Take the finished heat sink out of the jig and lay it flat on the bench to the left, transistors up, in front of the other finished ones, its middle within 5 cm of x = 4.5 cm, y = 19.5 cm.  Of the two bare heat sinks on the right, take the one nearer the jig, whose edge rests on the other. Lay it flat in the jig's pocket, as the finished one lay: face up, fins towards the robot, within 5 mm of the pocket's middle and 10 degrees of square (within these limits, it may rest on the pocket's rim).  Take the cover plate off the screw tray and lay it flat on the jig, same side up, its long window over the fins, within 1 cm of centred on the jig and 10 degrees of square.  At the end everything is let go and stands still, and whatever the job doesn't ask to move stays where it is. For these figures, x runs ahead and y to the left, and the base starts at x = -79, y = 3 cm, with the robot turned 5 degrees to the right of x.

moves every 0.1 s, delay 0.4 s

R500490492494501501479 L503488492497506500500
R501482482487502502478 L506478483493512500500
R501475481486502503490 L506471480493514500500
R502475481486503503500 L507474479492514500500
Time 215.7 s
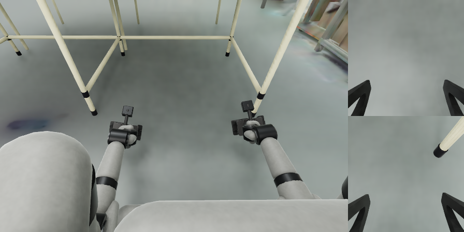C546 R578653389510563577598479504089e570603270 L439658384485567573598522500089e450603267

R502473483487503504500 L508477477491514500500
R499470486489503504500 L507477477491514501500
R498467489492502504500 L507474478492514501500
R496464491494501504500 L506473479492514501500
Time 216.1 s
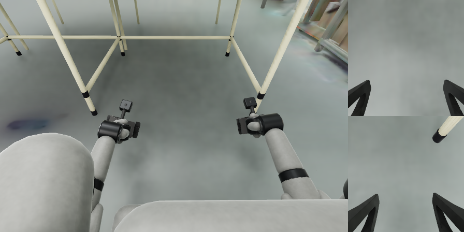C546 R578647382512577563598481504067e572602270 L441646380496572570596521484089e441600264

R494462493497500503500 L506471481492514502500
R493461495499500503500 L504470481492513503500
R496461494498501501500 L505469482493513503500
R501460494500498501500 L507467481493514502500
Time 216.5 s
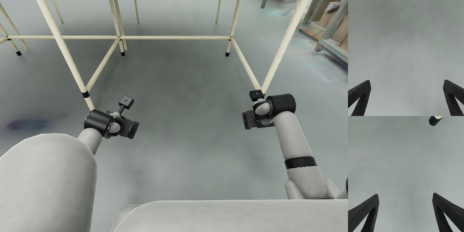C546 R579635374512586549599485503067e574599274 L445636371510580560591517462089e429593261

R502472495497501500500 L506477488496509501500
R501471495500500501500 L508474491497510502500
R498477495497503500500 L507484491497507501500
R498474495499500501500 L505475492498510502500
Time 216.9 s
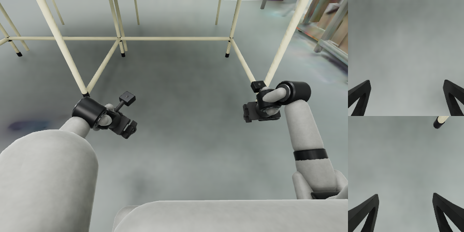C546 R575625372506587548599491505067e577597276 L448629363519586548582514444089e419583261

R497482494497501501500 L502481495499507502500
R499490494495502500500 L499490496499503502500
R498482494497501501500 L505482494498507502500
R497484494496501501500 L507484493498507501500
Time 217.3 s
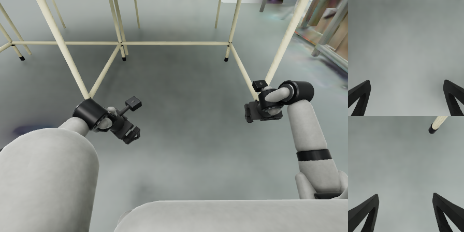C546 R575624371506587549599491504067e578597276 L453631360525588541573511432089e415578261

R498476493499500501500 L508474493499510502500e493453505
R497480494497501501500 L503480496499507502500e497459504
R497476493498500502500 L506473494499510503500
R498481494497501501500 L504481495499507502500
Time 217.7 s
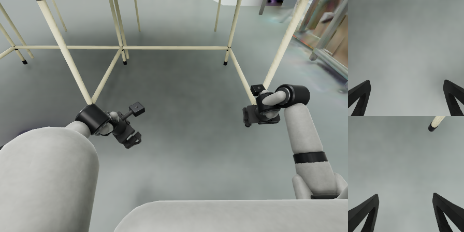C546 R574628370506589546600491504067e577598275 L455636357527589537566511425089e414576261

R498476493498500501500 L511474492498511502500
R497480494497502500500 L506480495499508502500
R497476493499500501500 L508473494499511502500
R496481493496501501500 L503481495499507502500
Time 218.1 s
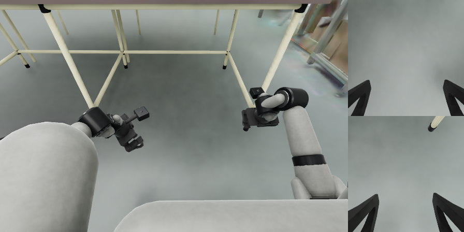C546 R573631368505589545600493504067e576599274 L458638355530590533555512418089e413572263

R497476492498500502500 L509475493499510502500
R497480493496501501500 L505482495499507502500
R497476493498500502500 L510474493499511502500
R497480494496502500500 L505482495499507502500
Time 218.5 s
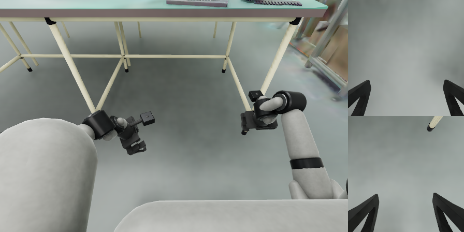C546 R573633367505590544600493503067e575600272 L462641353532591527543511410089e413570264

R497477492498500501500 L510474493499511502500
R496480493496501501500 L506481495499508502500
R498476492498500502500 L511474493499511502500
R497480494496502500500 L506481495499507502500
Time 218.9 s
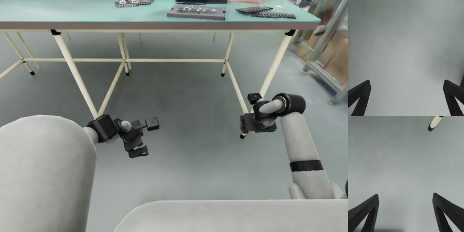C546 R572635365503591542600495503067e574601271 L466644351533592522531511406089e413570265

R497476492498500501500 L510474492499511502500
R497479493496502501500 L506482494500507502500
R498476492498500502500 L510475493500510502500
R497480494495502500500 L506482495499507502500
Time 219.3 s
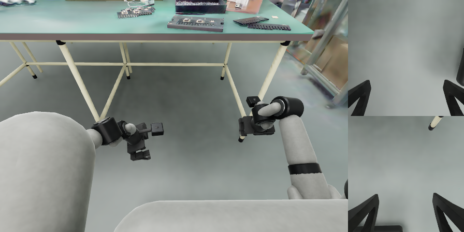C546 R570638363502591541600496503067e574602270 L470647348534593516518510402089e414570267

R498477492498500501500 L512475492499511502500
R497480493495502500500 L506481495500508502500
R497476493498500501500 L511474493500511502500
R497479494496502501500 L507482494499508502500
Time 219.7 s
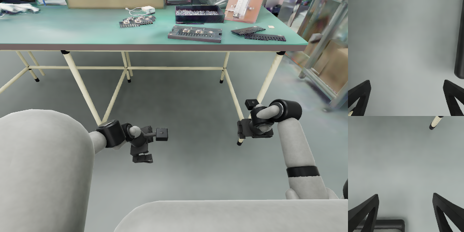C546 R569640361501592539600498503067e573603269 L473649346533594511505510401089e415570268

R498476493498500501500 L512474492499511502500
R497480494496501500500 L506482494500507502500
R499476494498500500500 L511474493500511502500
R497480495496501500500 L507481495500508502500
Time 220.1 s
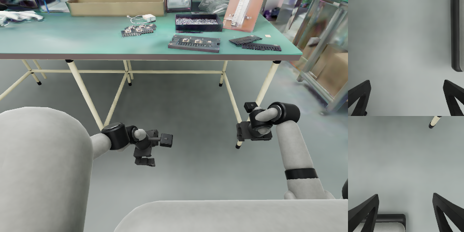C546 R568642360501593537600498503067e572603268 L477652344532594506491510401089e416571270

R499475495498500501500 L512474492500511502500
R498480495497501500500 L506482494500507502500
R499474495497501500500 L511475492500511502500
R498468495500499501500 L514468490500515503500
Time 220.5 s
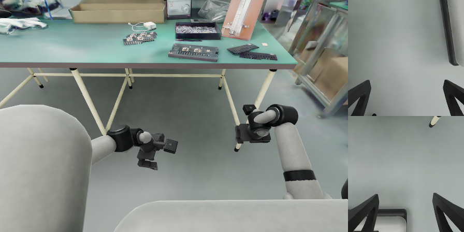C546 R568644358500593536600499503067e571604267 L481655341530595502478509403089e418572271

R499475494497501500500 L512475492500511502500
R499473496499500500500 L512472496501511502500
R498480496496501500500 L507481494500508502500
R498476495498500500500 L512474492501511502500
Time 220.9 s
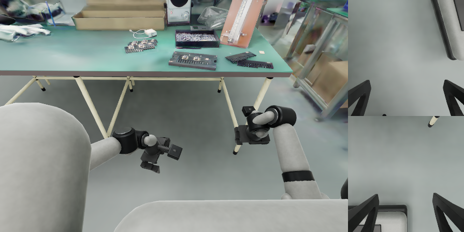C546 R567646358500594535600499503067e570604267 L484657338527596497463508407089e420573273

R499481495497500500500 L506482495501507502500
R499472496 L512475492500511502500
R498466497501498501500 L515468490501516503500
R499474496497501499500 L512474492501511501500
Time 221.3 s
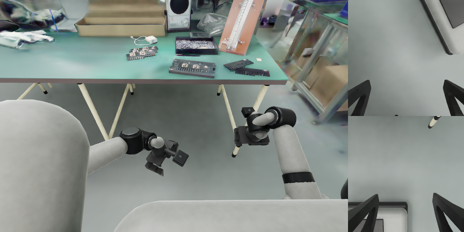C546 R566647357499594534600500503067e571604266 L489659336525597494450507414089e422574275

R499473496499500500500 L512472495502511501500
R497480495496501500500 L506482494500508502500
R499475495498500500500 L512475491500511502500
R498481496497500500500 L507481495501507502500
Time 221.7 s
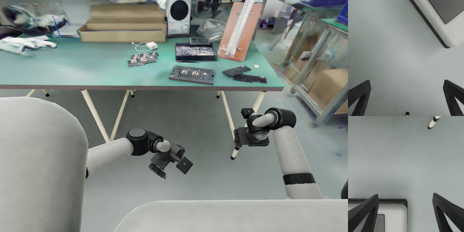C546 R566647356499594534600500504067e571604266 L493660333521597491436506423089e424574277

R499474495497501499500 L512474492501511502500
R498467496501498501500 L515468490502516503500
R499474495497500500500 L512475492501511502500
R500473496498500500500 L512472495502511501500
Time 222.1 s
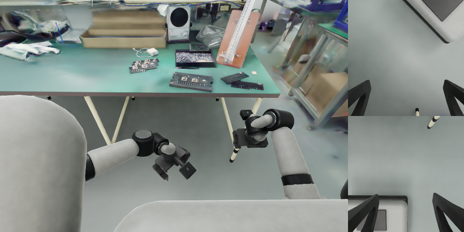C546 R565648355499595532600500504067e570605266 L497662331517598490427506432089e427576279

R499479496496501499500 L506482494501508501500
R499473497498500499500 L511475492502511501500
R498480497497501499500 L507482495501507501500
R499475495496500500500 L513475491501511501500
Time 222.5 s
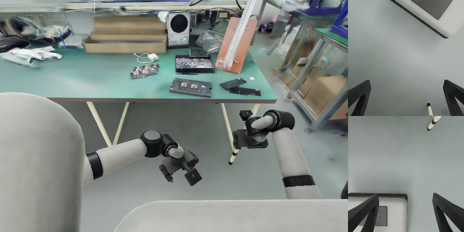C546 R565649354498595532600500505067e571605265 L502662328513599489416505446089e430577281

R499469495499496501500 L515467491503515502500
R501475495497498500500 L512474492502511501500
R501476495496495499500 L514472494502511501500
R500474493495490500500 L515467490502516502500
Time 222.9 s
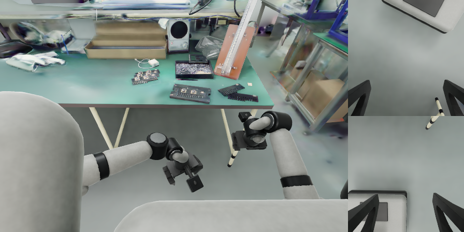C546 R564650354499595530600499505067e571605265 L505665326510599489410504457089e433578283

R506470493496486500500 L520460487503519501500
R509471494496485499500 L520458490504518501500
R509475493496485498500 L519460491505518501500
R509475493497485498500 L519464489504519501500
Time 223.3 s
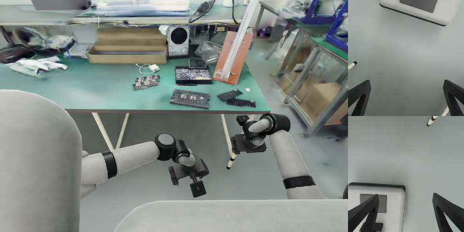C546 R564653351498596526599499512067e575603265 L510665322506599490403504474089e436579285

R509474494497484498500 L520464489503519501500
R507474494497484498500 L521463489503518500500
R507474495497485498500 L521462489504519499500
R508473496497485498500 L520463487503519500500e512472520
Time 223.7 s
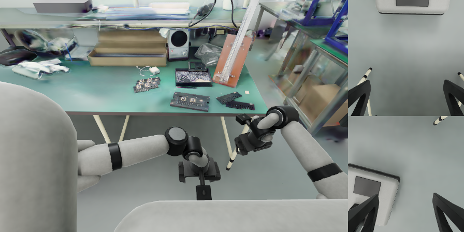C546 R566647347494598520594499533067e591592268 L517654318502600495400502500089e437574289

R507482500499491499500 L513478492502511500500e509477515
R508489505e507480503 L506490500502504499500
R502496503
hold
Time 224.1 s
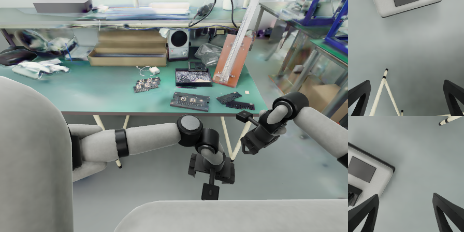C546 R567638343492599511584500554067e603576272 L525639314500600499404500527089e440568294

hold
hold
hold
B505500502
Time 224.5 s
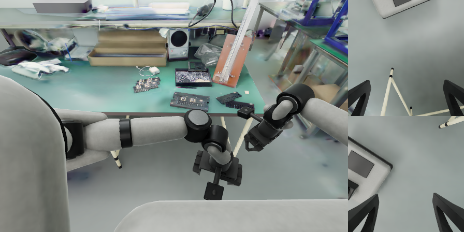C546 R568634344493599512581499559067e607567274 L527635313500600501406500533089e442563298

B510500503
B515499503
B518499502
B519499503
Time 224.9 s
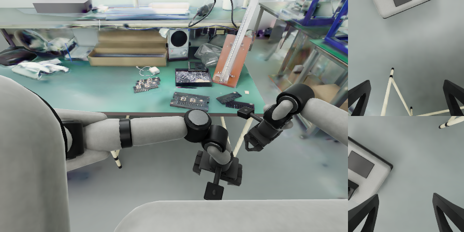C546 R568634344493599512581499559067e607567274 L527635313500600501406500533089e442563298

B519499503
B519499503
B519499503
B519499502
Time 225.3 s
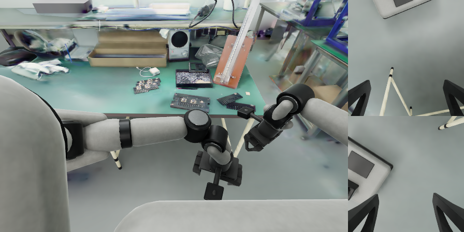C546 R568634344493599512581499559067e607567274 L527635313500600501406500533089e442563297

B519498502
B518498503
B518498503
B518499503
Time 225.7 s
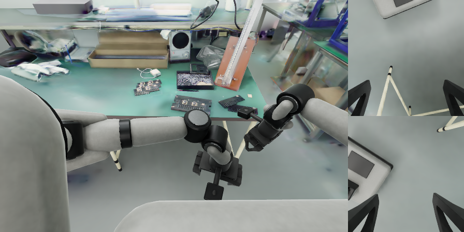C546 R568634344493599512581499559067e607567274 L527635313500600501406500533089e442563297

B519499503
B519499503
B519499503
B519499503
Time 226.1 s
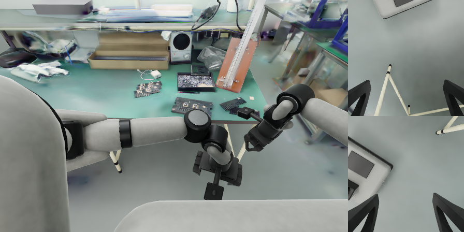C546 R568634344493599512581499559067e607567274 L527635313500600501406500533089e442563298

B519498503
B519498503
B519498503
B519499503
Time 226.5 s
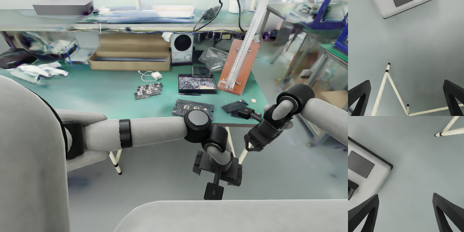C546 R568634344493599512581499559067e607567274 L527635313500600501406500533089e442563297

B519499502
B518499502
B518499503
B518499503
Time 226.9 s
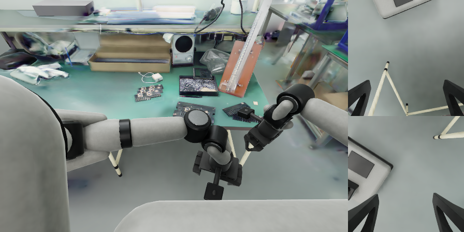C546 R568634344493599512581499559067e607567274 L527635313500600501406500533089e442563297

B519499503
B519499503
B519498503
B519498503
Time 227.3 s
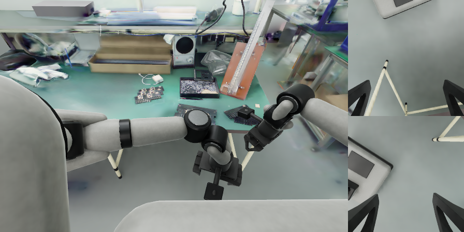C546 R568634344493599512581499559067e607567274 L527635313500600501406500533089e442563298

B519498503
B519499503
B519499503
B519499503
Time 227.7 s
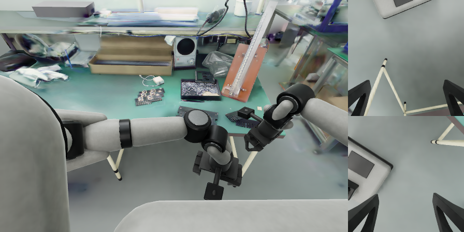C546 R568634344493599512581499559067e607567274 L527635313500600501406500533089e442563297

B518499502
B518499502
B518499503
B519499503
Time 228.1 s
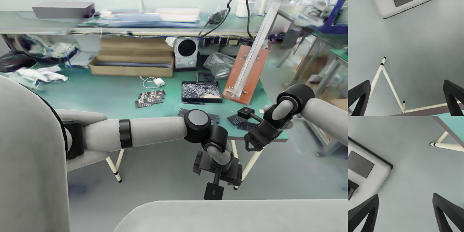C546 R568634344493599512581499559067e607567274 L527635313500600501406500533089e442563297

B519499503
B519499503
B519499503
B519499503
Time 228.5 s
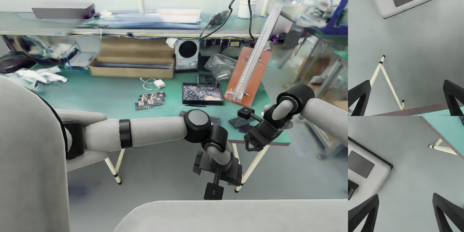C546 R568634344493599512581499559067e607567274 L527635313500600501406500533089e442563298

B519499503
B519499503
B518499503
B518499502
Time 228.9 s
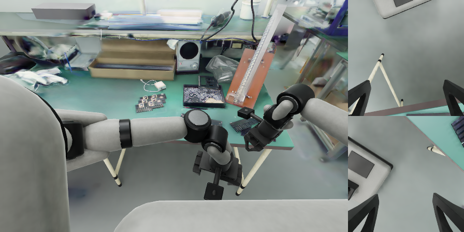C546 R568634344493599512581499559067e607567274 L527635313500600501406500533089e442563297

B518499502
B519500503
B519500503
B519500503
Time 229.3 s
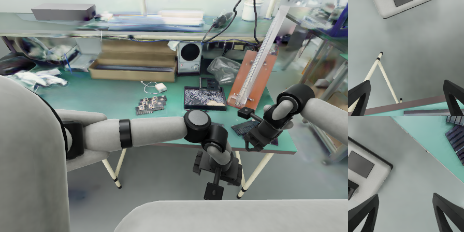C546 R568634344493599512581499559067e607567274 L527635313500600501406500533089e442563298

B519500503
B519500503
B519500503
B519500503
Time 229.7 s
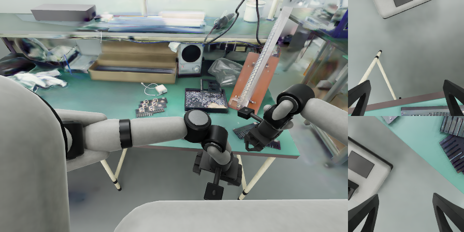C546 R568634344493599512581499559067e607567274 L527635313500600501406500533089e442563297

B519500503
B519500503
B519500503
B518500503
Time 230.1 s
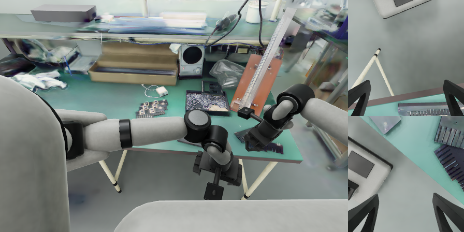C546 R568634344493599512581499559067e607567274 L527635313500600501406500533089e442563297

B518500502
B518500503
B519499503
B519499503
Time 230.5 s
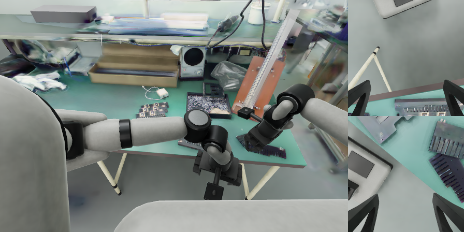C546 R568634344493599512581499559067e607567274 L527635313500600501406500533089e442563297

B519500503
B519500503
B519500502
B519500502
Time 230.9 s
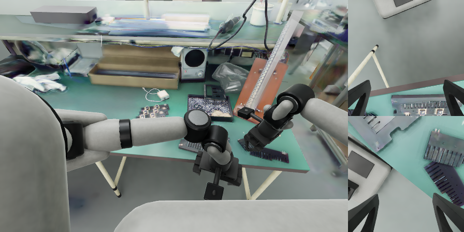C546 R568634344493599512581499559067e607567274 L527635313500600501406500533089e442563297

B519500503
B519500503
B519500503
B519500503
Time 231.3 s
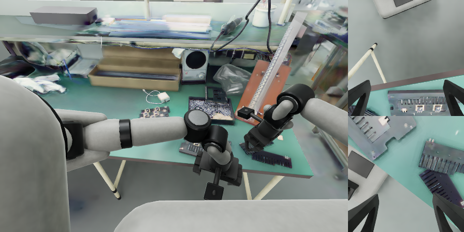C546 R568634344493599512581499559067e607567274 L527635313500600501406500533089e442563297

B519500503
B519500503
B518500503
B518500503
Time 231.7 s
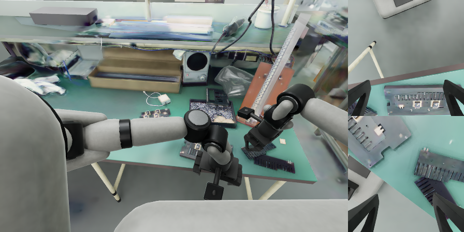C546 R568634344493599512581499559067e607567274 L527635313500600501406500533089e442563297

B518500502
B519500502
B519499503
B519499503
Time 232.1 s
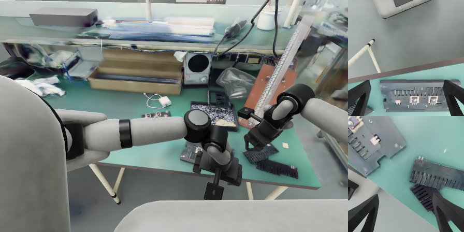C546 R568634344493599512581499559067e607567274 L527635313500600501406500533089e442563298

B519500503
B519500503
B519500503
B519500503
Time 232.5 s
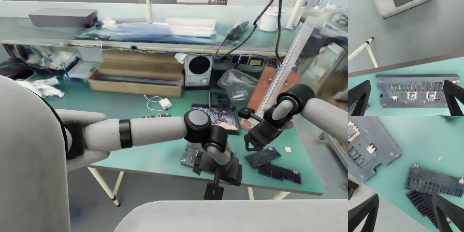C546 R568634344493599512581499559067e607567274 L527635313500600501406500533089e442563297

B519500503
B519500503
B519500503
B519500502
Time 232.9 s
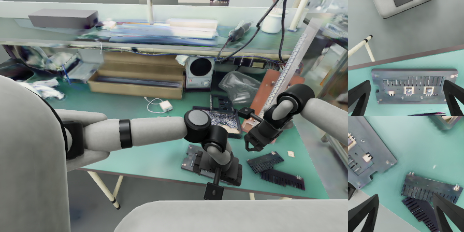C546 R568634344493599512581499559067e607567274 L527635313500600501406500533089e442563297

B518500503
B518500503
B518500503
B519500503
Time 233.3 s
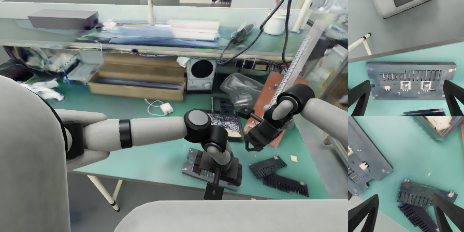C546 R568634344493599512581499559067e607567274 L527635313500600501406500533089e442563297

B519500503
B519500503
B519500503
B519499503
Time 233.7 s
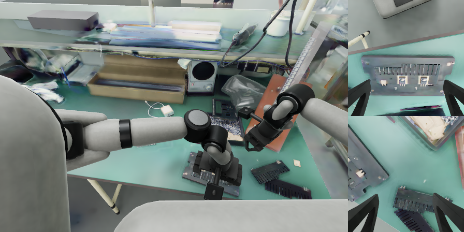C546 R568634344493599512581499559067e607567274 L527635313500600501406500533089e442563298

B519499503
B519500503
B519500502
B519500502
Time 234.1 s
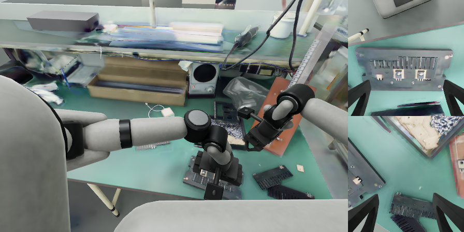C546 R568634344493599512581499559067e607567274 L527635313500600501406500533089e442563297

B519500503
B519500503
B519500503
B514500502
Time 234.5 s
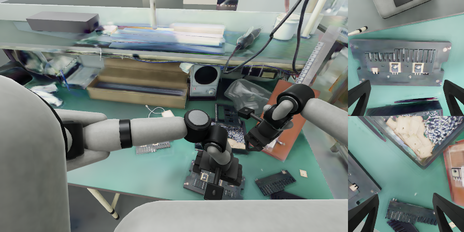C546 R568634344493599512581499559067e607567274 L527635313500600501406500533089e442563297

B509500501
hold
hold
hold
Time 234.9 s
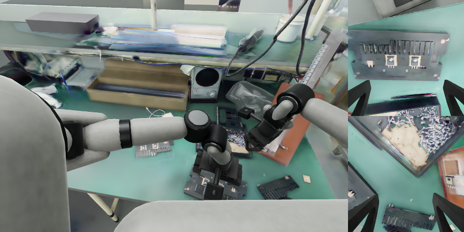C546 R568634344493599512581499559067e607567273 L527635313500600501406500533089e442563297

hold
R503500497500496500500 L504507502
R506501494500493500500 L508515505499501501500
R511502490499488499500 L510526506499502501500
R514499491501485499500e513457495 L511531505499503500500e520510503
R510496494501489500500e509468496 L508521502e513505502
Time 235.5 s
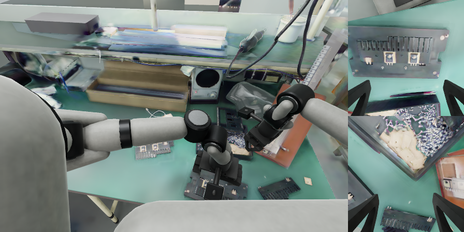C546 R568635344492599512580499559067e608565274 L528636313500600501406500533089e443564298

R513497493500489499500 L504514500
R513500490500484500500 L503514499
R514503482499481500500 L501511499
R518503483499481499500 L500503498
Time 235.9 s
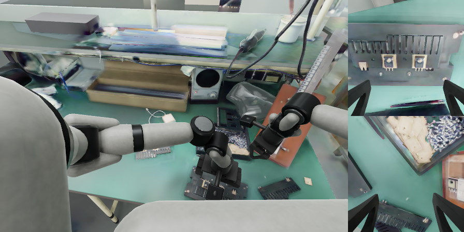C546 R572638339491599509570501571067e612554272 L530646315499600499406499535089e448568298

R516501485500481500500 L502498499
R515502484499481500500 L501498500
R516504482498481500500
R515505481498482500500
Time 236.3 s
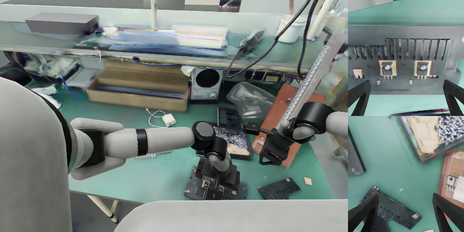C546 R578640334489599506549500587067e615544267 L531651315499600499407500535089e450570298

R517506479498482499500
R519509478498482499500
R519509479498483499500
R519509479497483498500
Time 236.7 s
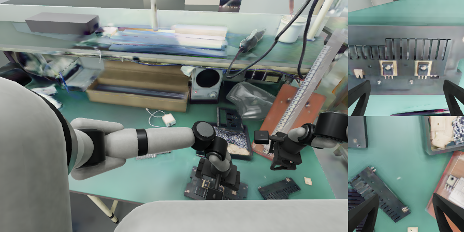C546 R583640330486599505527499596067e617537263 L531651315499600499407500536089e450570298

R517510479497483499500
R517511479497483499500
R516512482498486499500
R513512486498489499500
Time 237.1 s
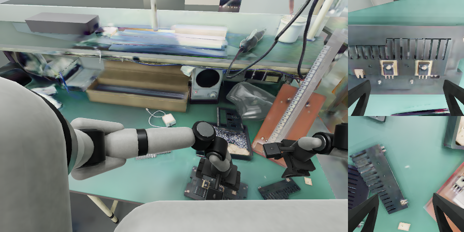C546 R589642324486599502500498600067e617533260 L531651315499600499407500536089e450570298

R509510490499491499500
R506507494499494499500
R503507496
R502507499
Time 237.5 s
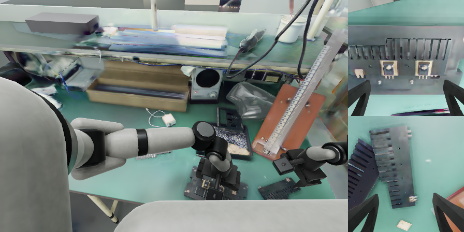C546 R595647317487599497478501598067e617532259 L531651315499600499407500536089e450570298

R500508499
R499508499
R500508499
R500507500
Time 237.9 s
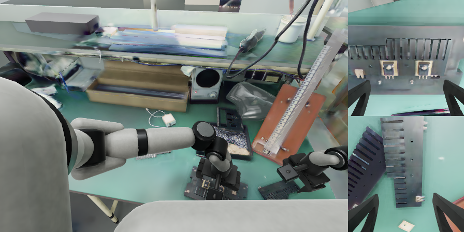C546 R597650315489599495472502596067e618534259 L531651315499600499407500536089e450570298

R500503500
R500501501
hold
hold
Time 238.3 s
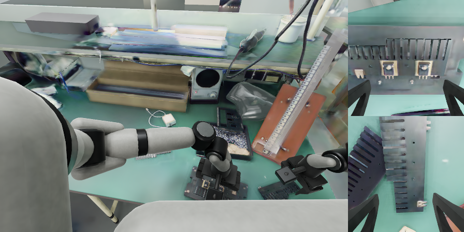C546 R597653315488599494472502596067e618536260 L531651315499600499407500536089e450570298

hold
hold
hold
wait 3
R500506501 L500506500
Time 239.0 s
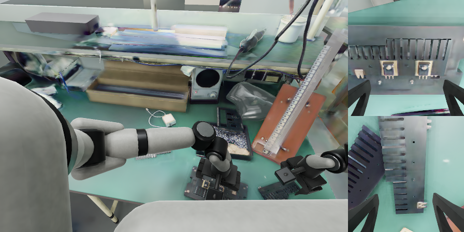C546 R597654315489599494472502596067e618538260 L531651315499600499407500536089e450570298

R501511501500499500500 L500512500501501499500
R500512500 L499514500
R499508500 L499510499
R499506501 L500507501
R500506501499499500500 L500506501
R500507500 L499507501
R500506500 L499508501
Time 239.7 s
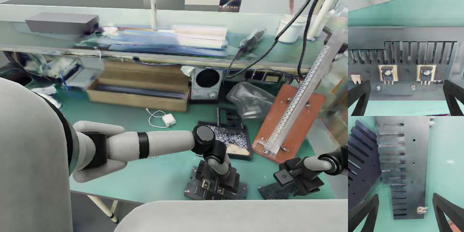C546 R598658315489599494471502596067e618541260 L531655315501600500407501537089e451572298

R500506498 L500508501
R500504498 L500505500
R500502498 L499502500
hold
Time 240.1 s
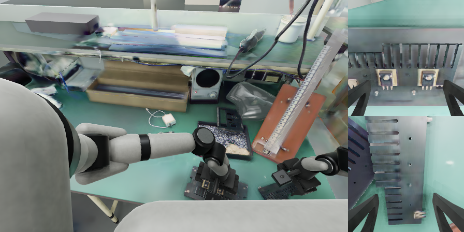C546 R598661317489599495470501595067e617544261 L531658315501600500407501537089e452573297

R501499498
R501499498
R501499497
R501499498
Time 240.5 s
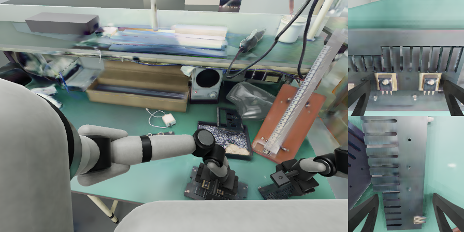C546 R598662317488599495470501595067e617546261 L531659315501600500407501537089e453574297

R501499499
hold
hold
hold
hold
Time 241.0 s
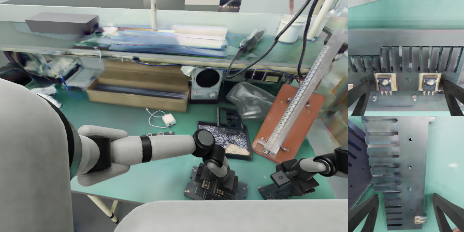C546 R598662317489599494470502595067e617546261 L531660315501600500407501537089e453574297

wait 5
R500499499500499501460 L500499500500501500460
R500499500500499501460 L501499500500501500460
R500499500500500500460 L500499501500500500460
R501499500500500500460 L501498501500500500460
R499498500500500500460 L501498500500500500460
R500498500500500500460 L501498500500500500460
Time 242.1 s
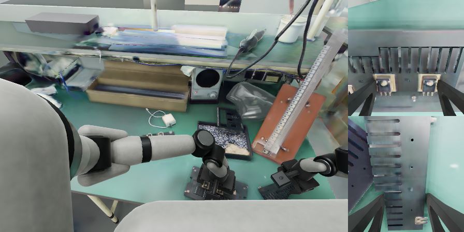C546 R598662316488599494469502595050e617546261 L531660315500600500407500537072e453574297

L501499501
L501499500
L500499500
hold
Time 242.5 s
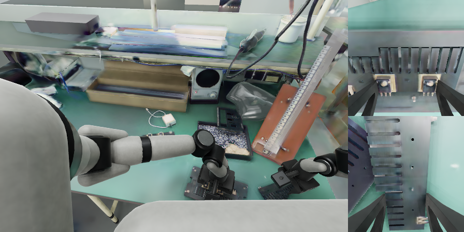C546 R598662316488599493469502595048e617546261 L531660315500600500407500537069e453574297

hold
R499488501 L500488500
R499478500 L500478500
R491467498500503500490 L487470503500497499490
R483459501501507499490 L473469506501493500490
R472472500502509500490 L460483509501491501490
R467488499502511500490 L459494510500491501490
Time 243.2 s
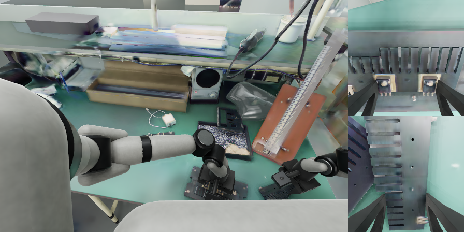C546 R598661315488599493469503595048e617544261 L531658315500600500407500538069e451573297

R463497497501512500490 L461498507499491500490
R472497499501507502490 L478496504500494500490
R473497501502507502490 L479495504500495500490
R469498500502510500490 L475495504500493499490
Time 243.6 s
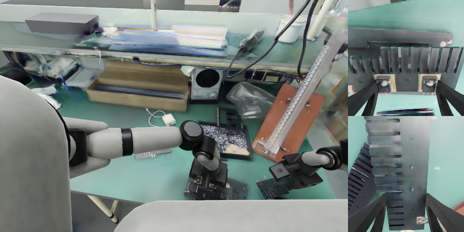C546 R591650315490599495479503598048e618535259 L521650316500600500405500530069e442567296

R457498497502511501490 L465496507500491499490
R467497499502506502490 L475497506500494500490
R473497500502507501490 L478496505500495500490
R470498498501511500490 L475495506501493498490
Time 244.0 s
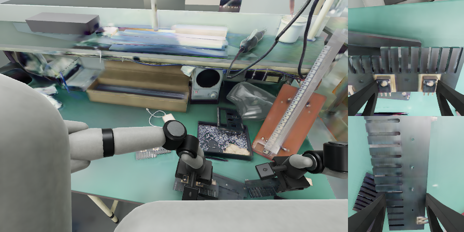C546 R581650313490599497493503600048e617537260 L510650317500600500402500522069e434563292

R456498497501511502490 L465495508501491499490
R468498498501506502490e493512511 L475496506500494501490
R472499497501507501490e492512512 L478496505500494500490
R472496503502510499490 L475495506500493499490
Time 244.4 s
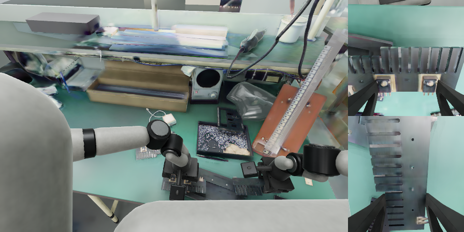C546 R570649313492600500506500600048e616543261 L499650319500600500401500513069e427559288

R463495509504511499490 L463496508501491500490
R470497501502506502490 L477496505501494500490
R471503496501506503490 L478496505500494499490
R475507497501509500490e485528508 L475496506500493498490
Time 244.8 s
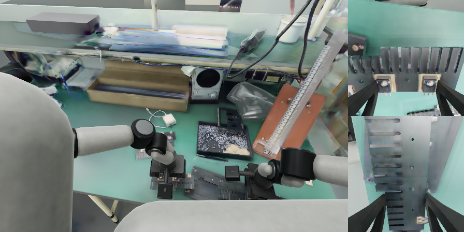C546 R557651308491600499519503598048e614552265 L488650321500600500400500504069e422555284

R466508496500509501490e480535508 L465497508501491500490
R479505497500505501490 L476498503500495500490
R493506502 L482502503500496500490
R502509502 L485504504500495499490
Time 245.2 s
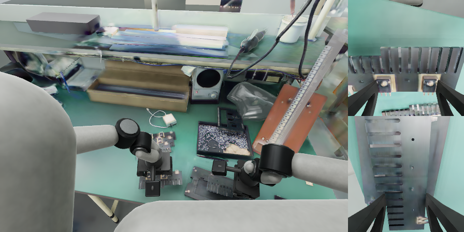C546 R547650310492600504531498595048e610562268 L478650323500600500400500495069e418551281

R501510501e497497507 L483505504500495500490
R499507502e497495508 L483505502500496500490
R499504501 L488504502500497499490
R500500508 L493501502
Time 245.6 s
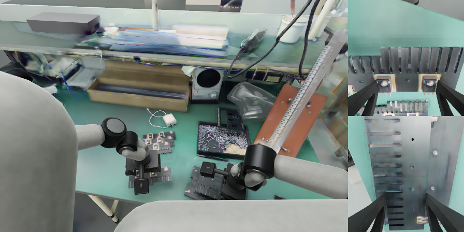C546 R540653308490599504536500593048e605571269 L469651324500600501401500487069e415548278

R500499506 L496502502
R500498505 L499504502
R500498504 L498506501
R501498504e499492507 L501505501
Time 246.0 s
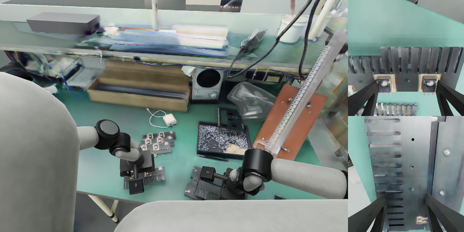C546 R539657306490600502537502593048e604571270 L463653325501600500402501482069e415548277

R501498504e499492507 L502505502
R501497503 L501503502
R499498501 L501501502
L500499502
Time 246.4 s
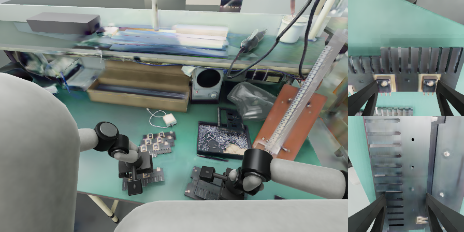C546 R539658307490599503537501593048e604571271 L462656325500600500402500482069e415549277

L500498502
L501497502
R501498501 L501497502
L500497502
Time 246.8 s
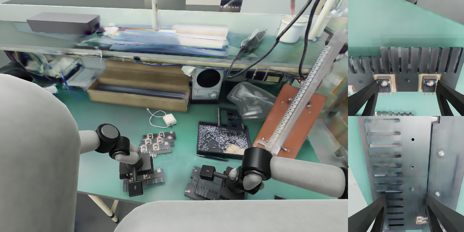C546 R539657308491599504537500593048e604569272 L462658325500600500402500482069e415550277

L500498502
L500498502
L500498501
hold
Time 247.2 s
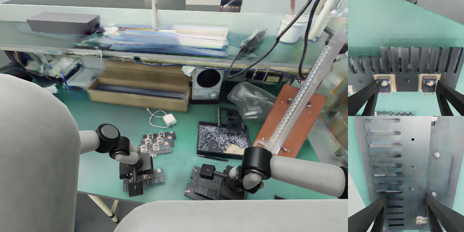C546 R539657309491599505537499593048e604569272 L462658325501600500402501482069e415550277

hold
R500503500 L500502500
R500506501500500499490 L500505500
R500507501 L500507500499500500490
R498504500 L501506499
R499502499 L501505499
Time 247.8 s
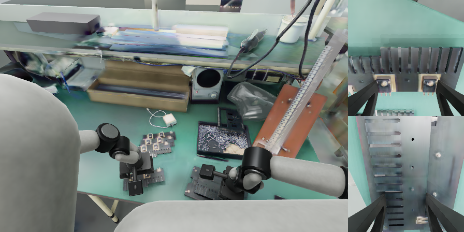C546 R539657309491599505537499593048e604569272 L462658325501600500402501482069e415551277

L501506499499500500490
L500506499
L501503499
hold
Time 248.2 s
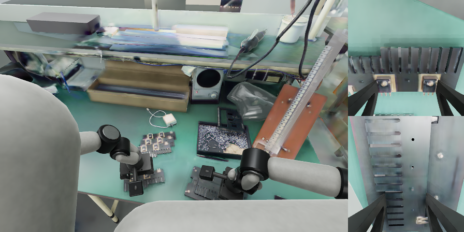C546 R540659309491600504537499593048e603570273 L462660326501600500402501481069e416552278

hold
hold
hold
hold
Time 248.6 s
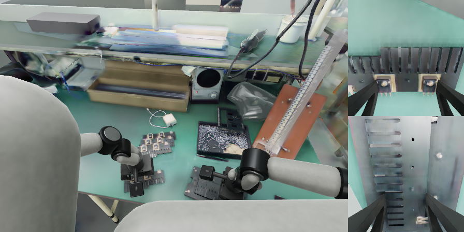C546 R540659309492600505537499593048e603570273 L462662325501600499402501481069e416554278

R500499500499501500514 L500499500499500500519
R500499500499501500513 L500499500499500500519
R500499499500500500511 L500499500500500500517
R501499499
hold
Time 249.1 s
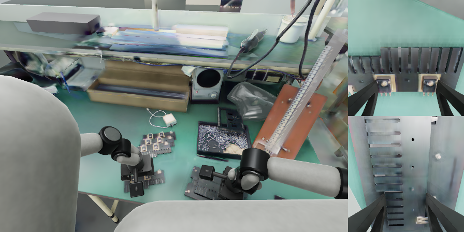C546 R540659309492600505537498593048e603570273 L462662325501600499402501482070e416554278

hold
hold
hold
hold
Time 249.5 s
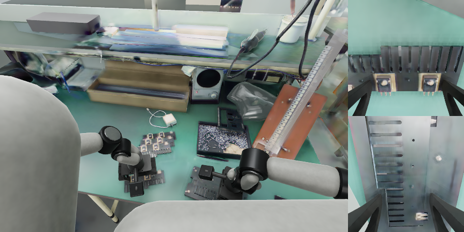C546 R539659309491599505537499593059e603570273 L462662326501600499402501482086e417554278

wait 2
R500488500 L500487500
R500477501 L500476500
R503466512501506502500 L499461502
R507461522502511503500 L498454501
R512471529504515504500e509488499 L497461500
R510486525502516506500e506493498 L497471501
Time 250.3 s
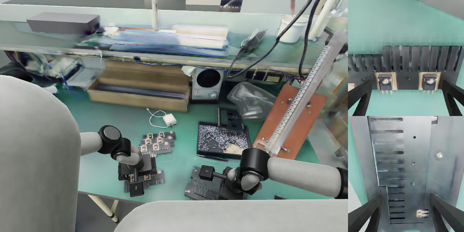C546 R539658308492600504537499593059e604570272 L463659325501600499402501482086e416552278

R513493528502517505500 L497485498
R516491536505518504500 L500495497
R511494528503518506500 L500499497
R511495527503518505500 L500499497
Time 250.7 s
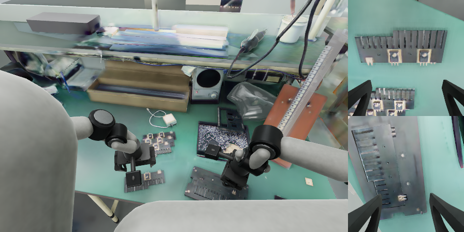C546 R541644318487599509552499586059e607567272 L463644327501600500402501482086e413542276

R511494531504518505500 L500499498
R509493533505518505500 L500499498
R510496532505518504500e463564481 L500499498
R502502524504517506500
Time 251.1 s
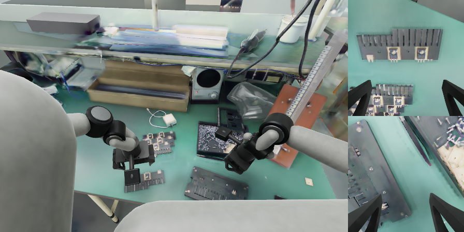C546 R548641331485597519572497569059e607571270 L462642326501600500402501482086e413540275

R494503511501509506500
R506497521504511502500
R513496530505515501500e469521505
R506496524504511502500
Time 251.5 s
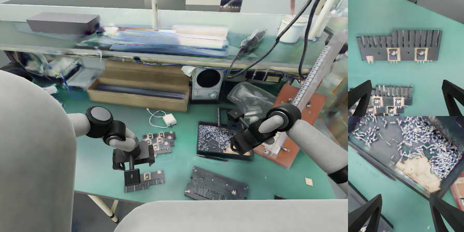C546 R554638346487594532588496548059e598586266 L462642326501600499402501482086e413540275

R503500520503510503500
R510500528505514502500
R509499524504512501500
R506497525504511501500
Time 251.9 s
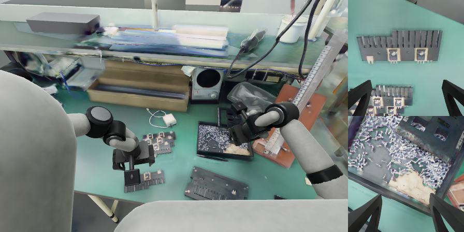C546 R556637356489591540595497532059e587596266 L462642326501600499402501482086e413540275

R510497533506514501500
R509497528505511501500
R507494529506511501500
R511496534507514500500e468499519
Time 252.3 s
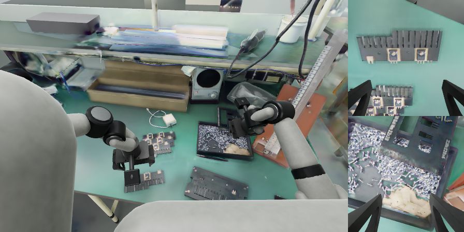C546 R559638364494589544599498517059e578600269 L462642326501600499402501482086e413540275

R508497527505511500500e471499516
R500498524504507502500
R502500524504507502500
R506501522504507500500
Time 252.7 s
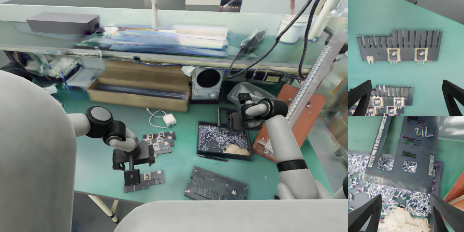C546 R565639374503586551600497498059e569601274 L462642326501600499402501482086e413540275

R504499518503505500500e480494513
R504497514502504500500e479495511
R498499511502502502500
R495502509
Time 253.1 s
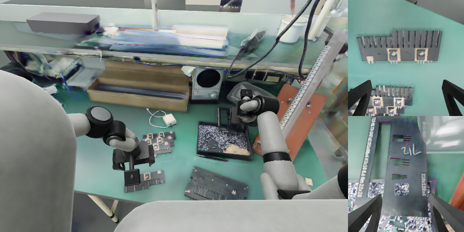C546 R567641383509584554599499486059e560601279 L462642326501600499402501482086e413540275

R498503507
R499503507
R500502507e487497505
R500502507e484497505
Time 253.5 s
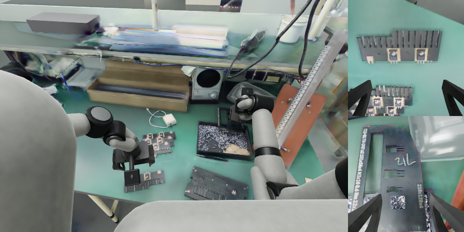C546 R569642387513583555598498479059e555600282 L462642326501600499402501482086e413540275

R496500505
R495499504
R497497503
R497498503
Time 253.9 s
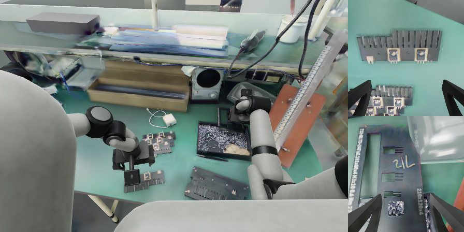C546 R571644389515582555598496479059e553599283 L462642326501600499402501482086e413540275

R497498503
R497498502
R498498502
R499498501
R499498501
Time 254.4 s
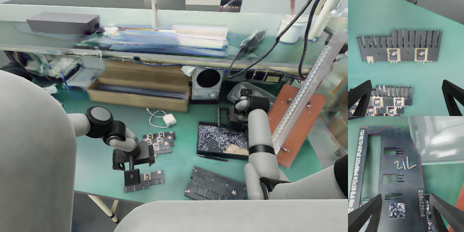C546 R570645389514582555598498479059e551599284 L462642326501600499402501482086e413540275

hold
hold
hold
hold
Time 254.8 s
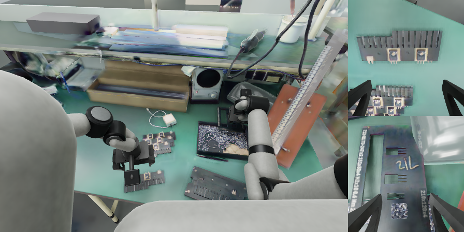C546 R569645389513582555598499480059e551598284 L462642326501600499402501482086e413540275

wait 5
R501504508500500500531
R502510516501500500530
R503511518501500500517
R502509515
R502507513
R501505511
R502503509501499500500e494490509
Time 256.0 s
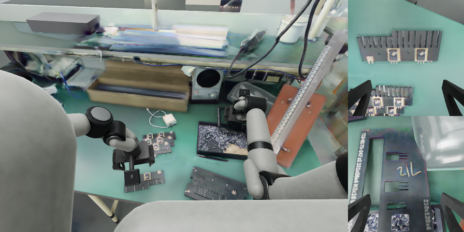C546 R569648393512582556598499480088e551596287 L462642326501600499402501482086e413540275

R501504505e493494505
R499506501
R498508499
R500507500
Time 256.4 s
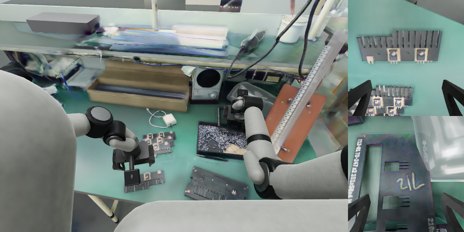C546 R570652398513582556598499480088e551592292 L462642326501600499402501482086e413540275

R500506500
R500503500
hold
hold
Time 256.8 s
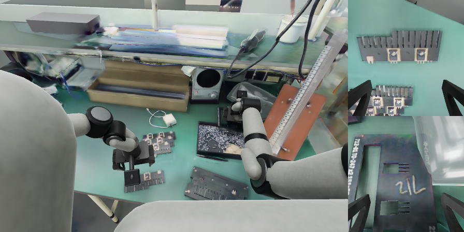C546 R570655399512581557598498481088e550590294 L462642326501600499402501482086e413540275

hold
hold
hold
hold
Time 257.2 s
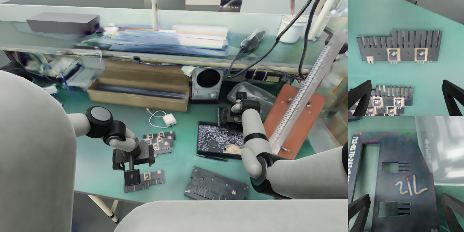C546 R570656399512581557598498481088e550590294 L462642326501600499402501482086e413540275

hold
R501499500500501500460
R501499500500501500460
R500499500500500500460
R499499500500500500460
R500499500500500500460
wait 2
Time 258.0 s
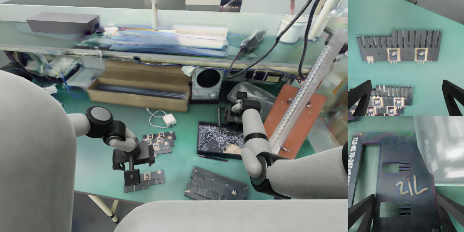C546 R571656399512581557598499481075e550590294 L462642326501600499402501482086e413540275

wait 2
R492494494500497500490
R483488489500495500490
R480484481502490500490
R482488471502486500490
R494497476501491500490
R499500474500490500490
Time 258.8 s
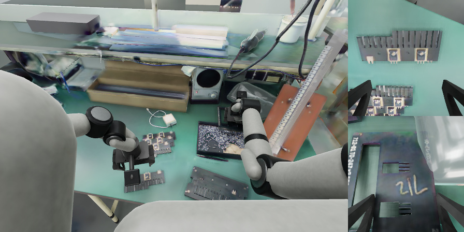C546 R569654399512581558598498483075e550592292 L462642326501600499402501482086e413540275

R493494469502484500490
R494491479502488500490
R497495475501489500490
R491493468502484501490
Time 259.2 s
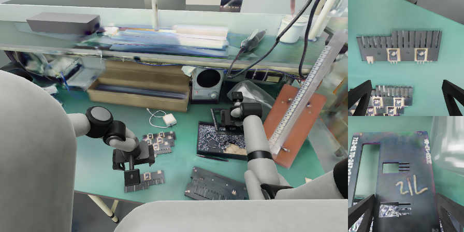C546 R562650390502580561600499498075e553601280 L462642326501600499402501482086e413540275

R494494476502488500490
R495499474500488500490
R489494469502484501490
R492491477503487501490
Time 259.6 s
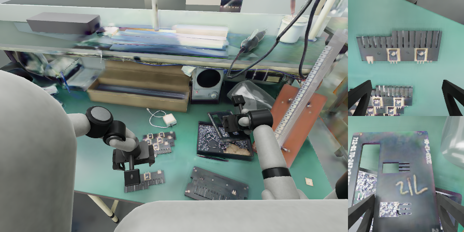C546 R559645381490577563598499518075e563605269 L462642326501600499402501482086e413540275

R492499473501488501490
R487496468502485502490
R490495473502487501490
R492499472501488500490
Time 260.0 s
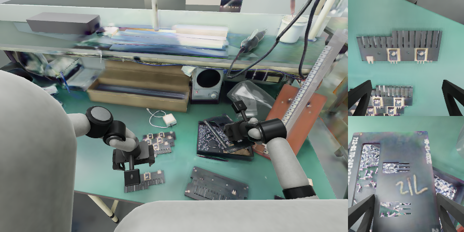C546 R557644371478576562593498536075e574605258 L462642326501600499402501482086e413540275

R487497468502485501490
R487497471501487502490
R488502470500487501490
R486500468502485502490
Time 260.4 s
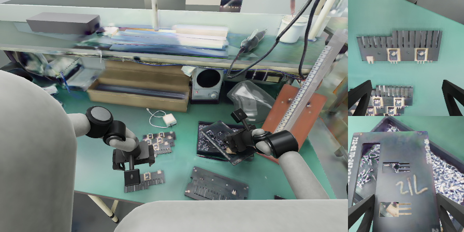C546 R553644360466574558586498552075e582604248 L462642326501600499402501482086e413540275

R486499469501486502490
R486503467500487502490e518484481
R483500465501485502490e520482481
R487500468501487501490
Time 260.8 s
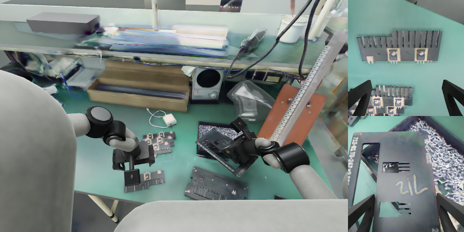C546 R547643348453571552572498569075e589600239 L462642326501600499402501482086e413540275

R485502467501486502490
R483502465501485503490
R484502467500486502490
R487509474499490502490e513485497
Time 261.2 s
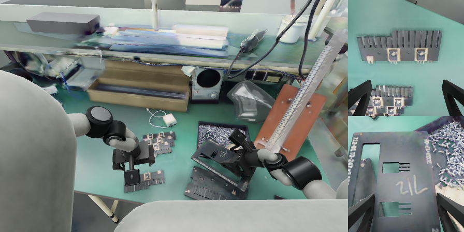C546 R543645337444570544561498580075e595595232 L462642326501600499402501482086e413540275

R490512482500492502490e513487503
R495515486500495501490
R498513490501496499490
R497507493
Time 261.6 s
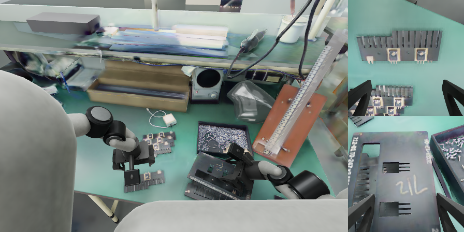C546 R538647325435568534545499589075e598591226 L462642326501600499402501482086e413540275

R499507497e507493507
R500507499e508493509
R500508499
R501503504
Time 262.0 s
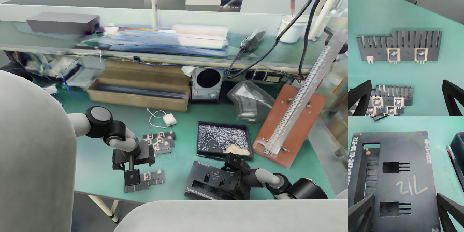C546 R535651319431567528538500593075e601588227 L462642326501600499402501482086e413540275

R500503504
R499504502e503497508
R500502503e506495509
R502499504
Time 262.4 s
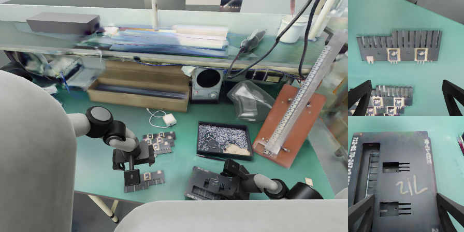C546 R535656317432568527537501593075e603587229 L462642326501600499402501482086e413540275

R500497503
R500497502
R500497502
R500497502
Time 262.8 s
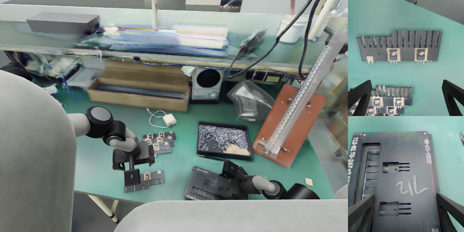C546 R535658317432568527537500593075e603586231 L462642326501600499402501482086e413540275

R499497501
R499498501
R500498501
R500498501
R499498500
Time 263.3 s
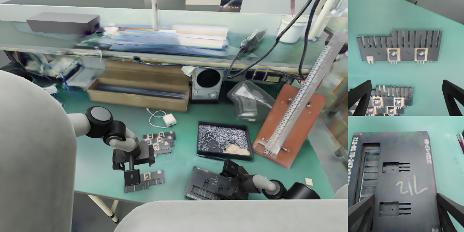C546 R535658318432568528537499593075e604586231 L462642326501600499402501482086e413540275

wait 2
R500499500499500500514
R500499500499500500510
R500499500500500501508
hold
R500500498
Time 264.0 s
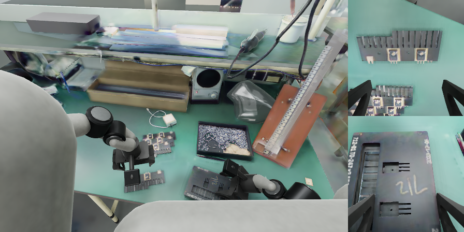C546 R535658318432568528537499593075e604586231 L462642326501600499402501482086e413540275

R500501498
hold
hold
R501492499
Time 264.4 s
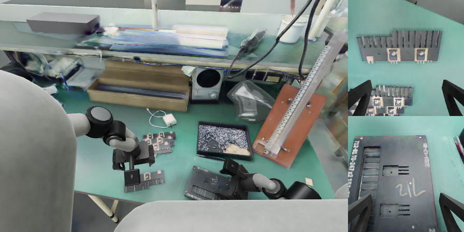C546 R535657319431567528537499593083e604586231 L462642326501600499402501482086e413540275

R501483499
R503472498
R505468494e521471504
R506476492e520471505
R504485491
R500493493
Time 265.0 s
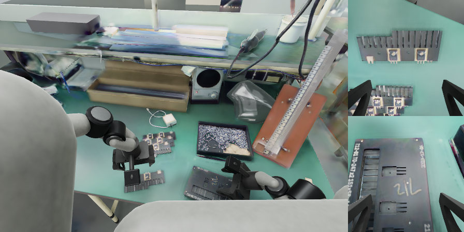C546 R536653319431567529538499593083e606584231 L462642326501600499402501482086e413540275

R497498494
R497500495
R497499497
R497498497
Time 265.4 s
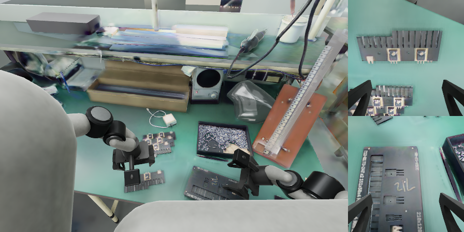C546 R540644319432567529538498593083e612576232 L462642326501600499402501482086e413540275

R498498498
R498499498
hold
hold
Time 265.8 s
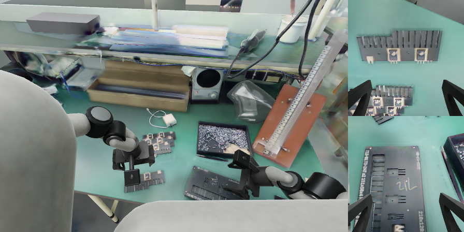C546 R540644318431567529538499593083e612576231 L462642326501600499402501482086e413540275

hold
hold
hold
hold
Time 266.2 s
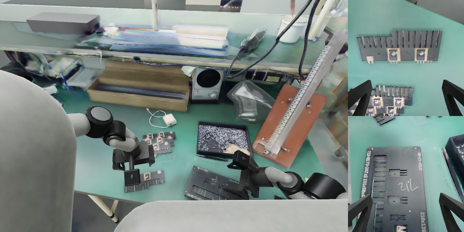C546 R539644317431567528537499593083e612576231 L462642326501600499402501482086e413540275

hold
hold
hold
hold
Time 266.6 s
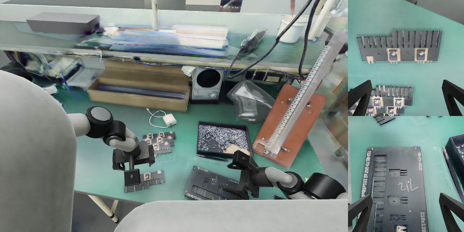C546 R539644317431567528537499593083e612576231 L462642326501600499402501482086e413540275

hold
hold
hold
hold
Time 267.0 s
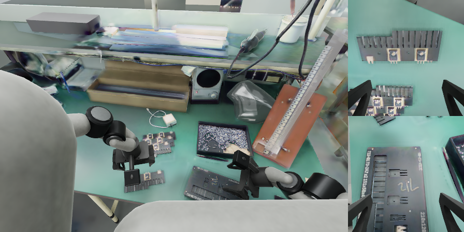C546 R539644317431567528537499593083e612576231 L462642326501600499402501482086e413540275

hold
hold
hold
hold
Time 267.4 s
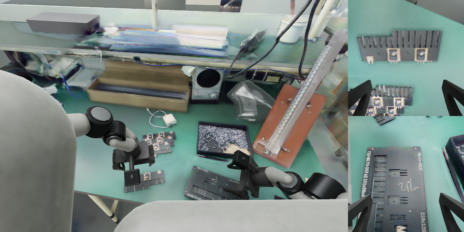C546 R539644317431567528537499593083e612576231 L462642326501600499402501482086e413540275

done
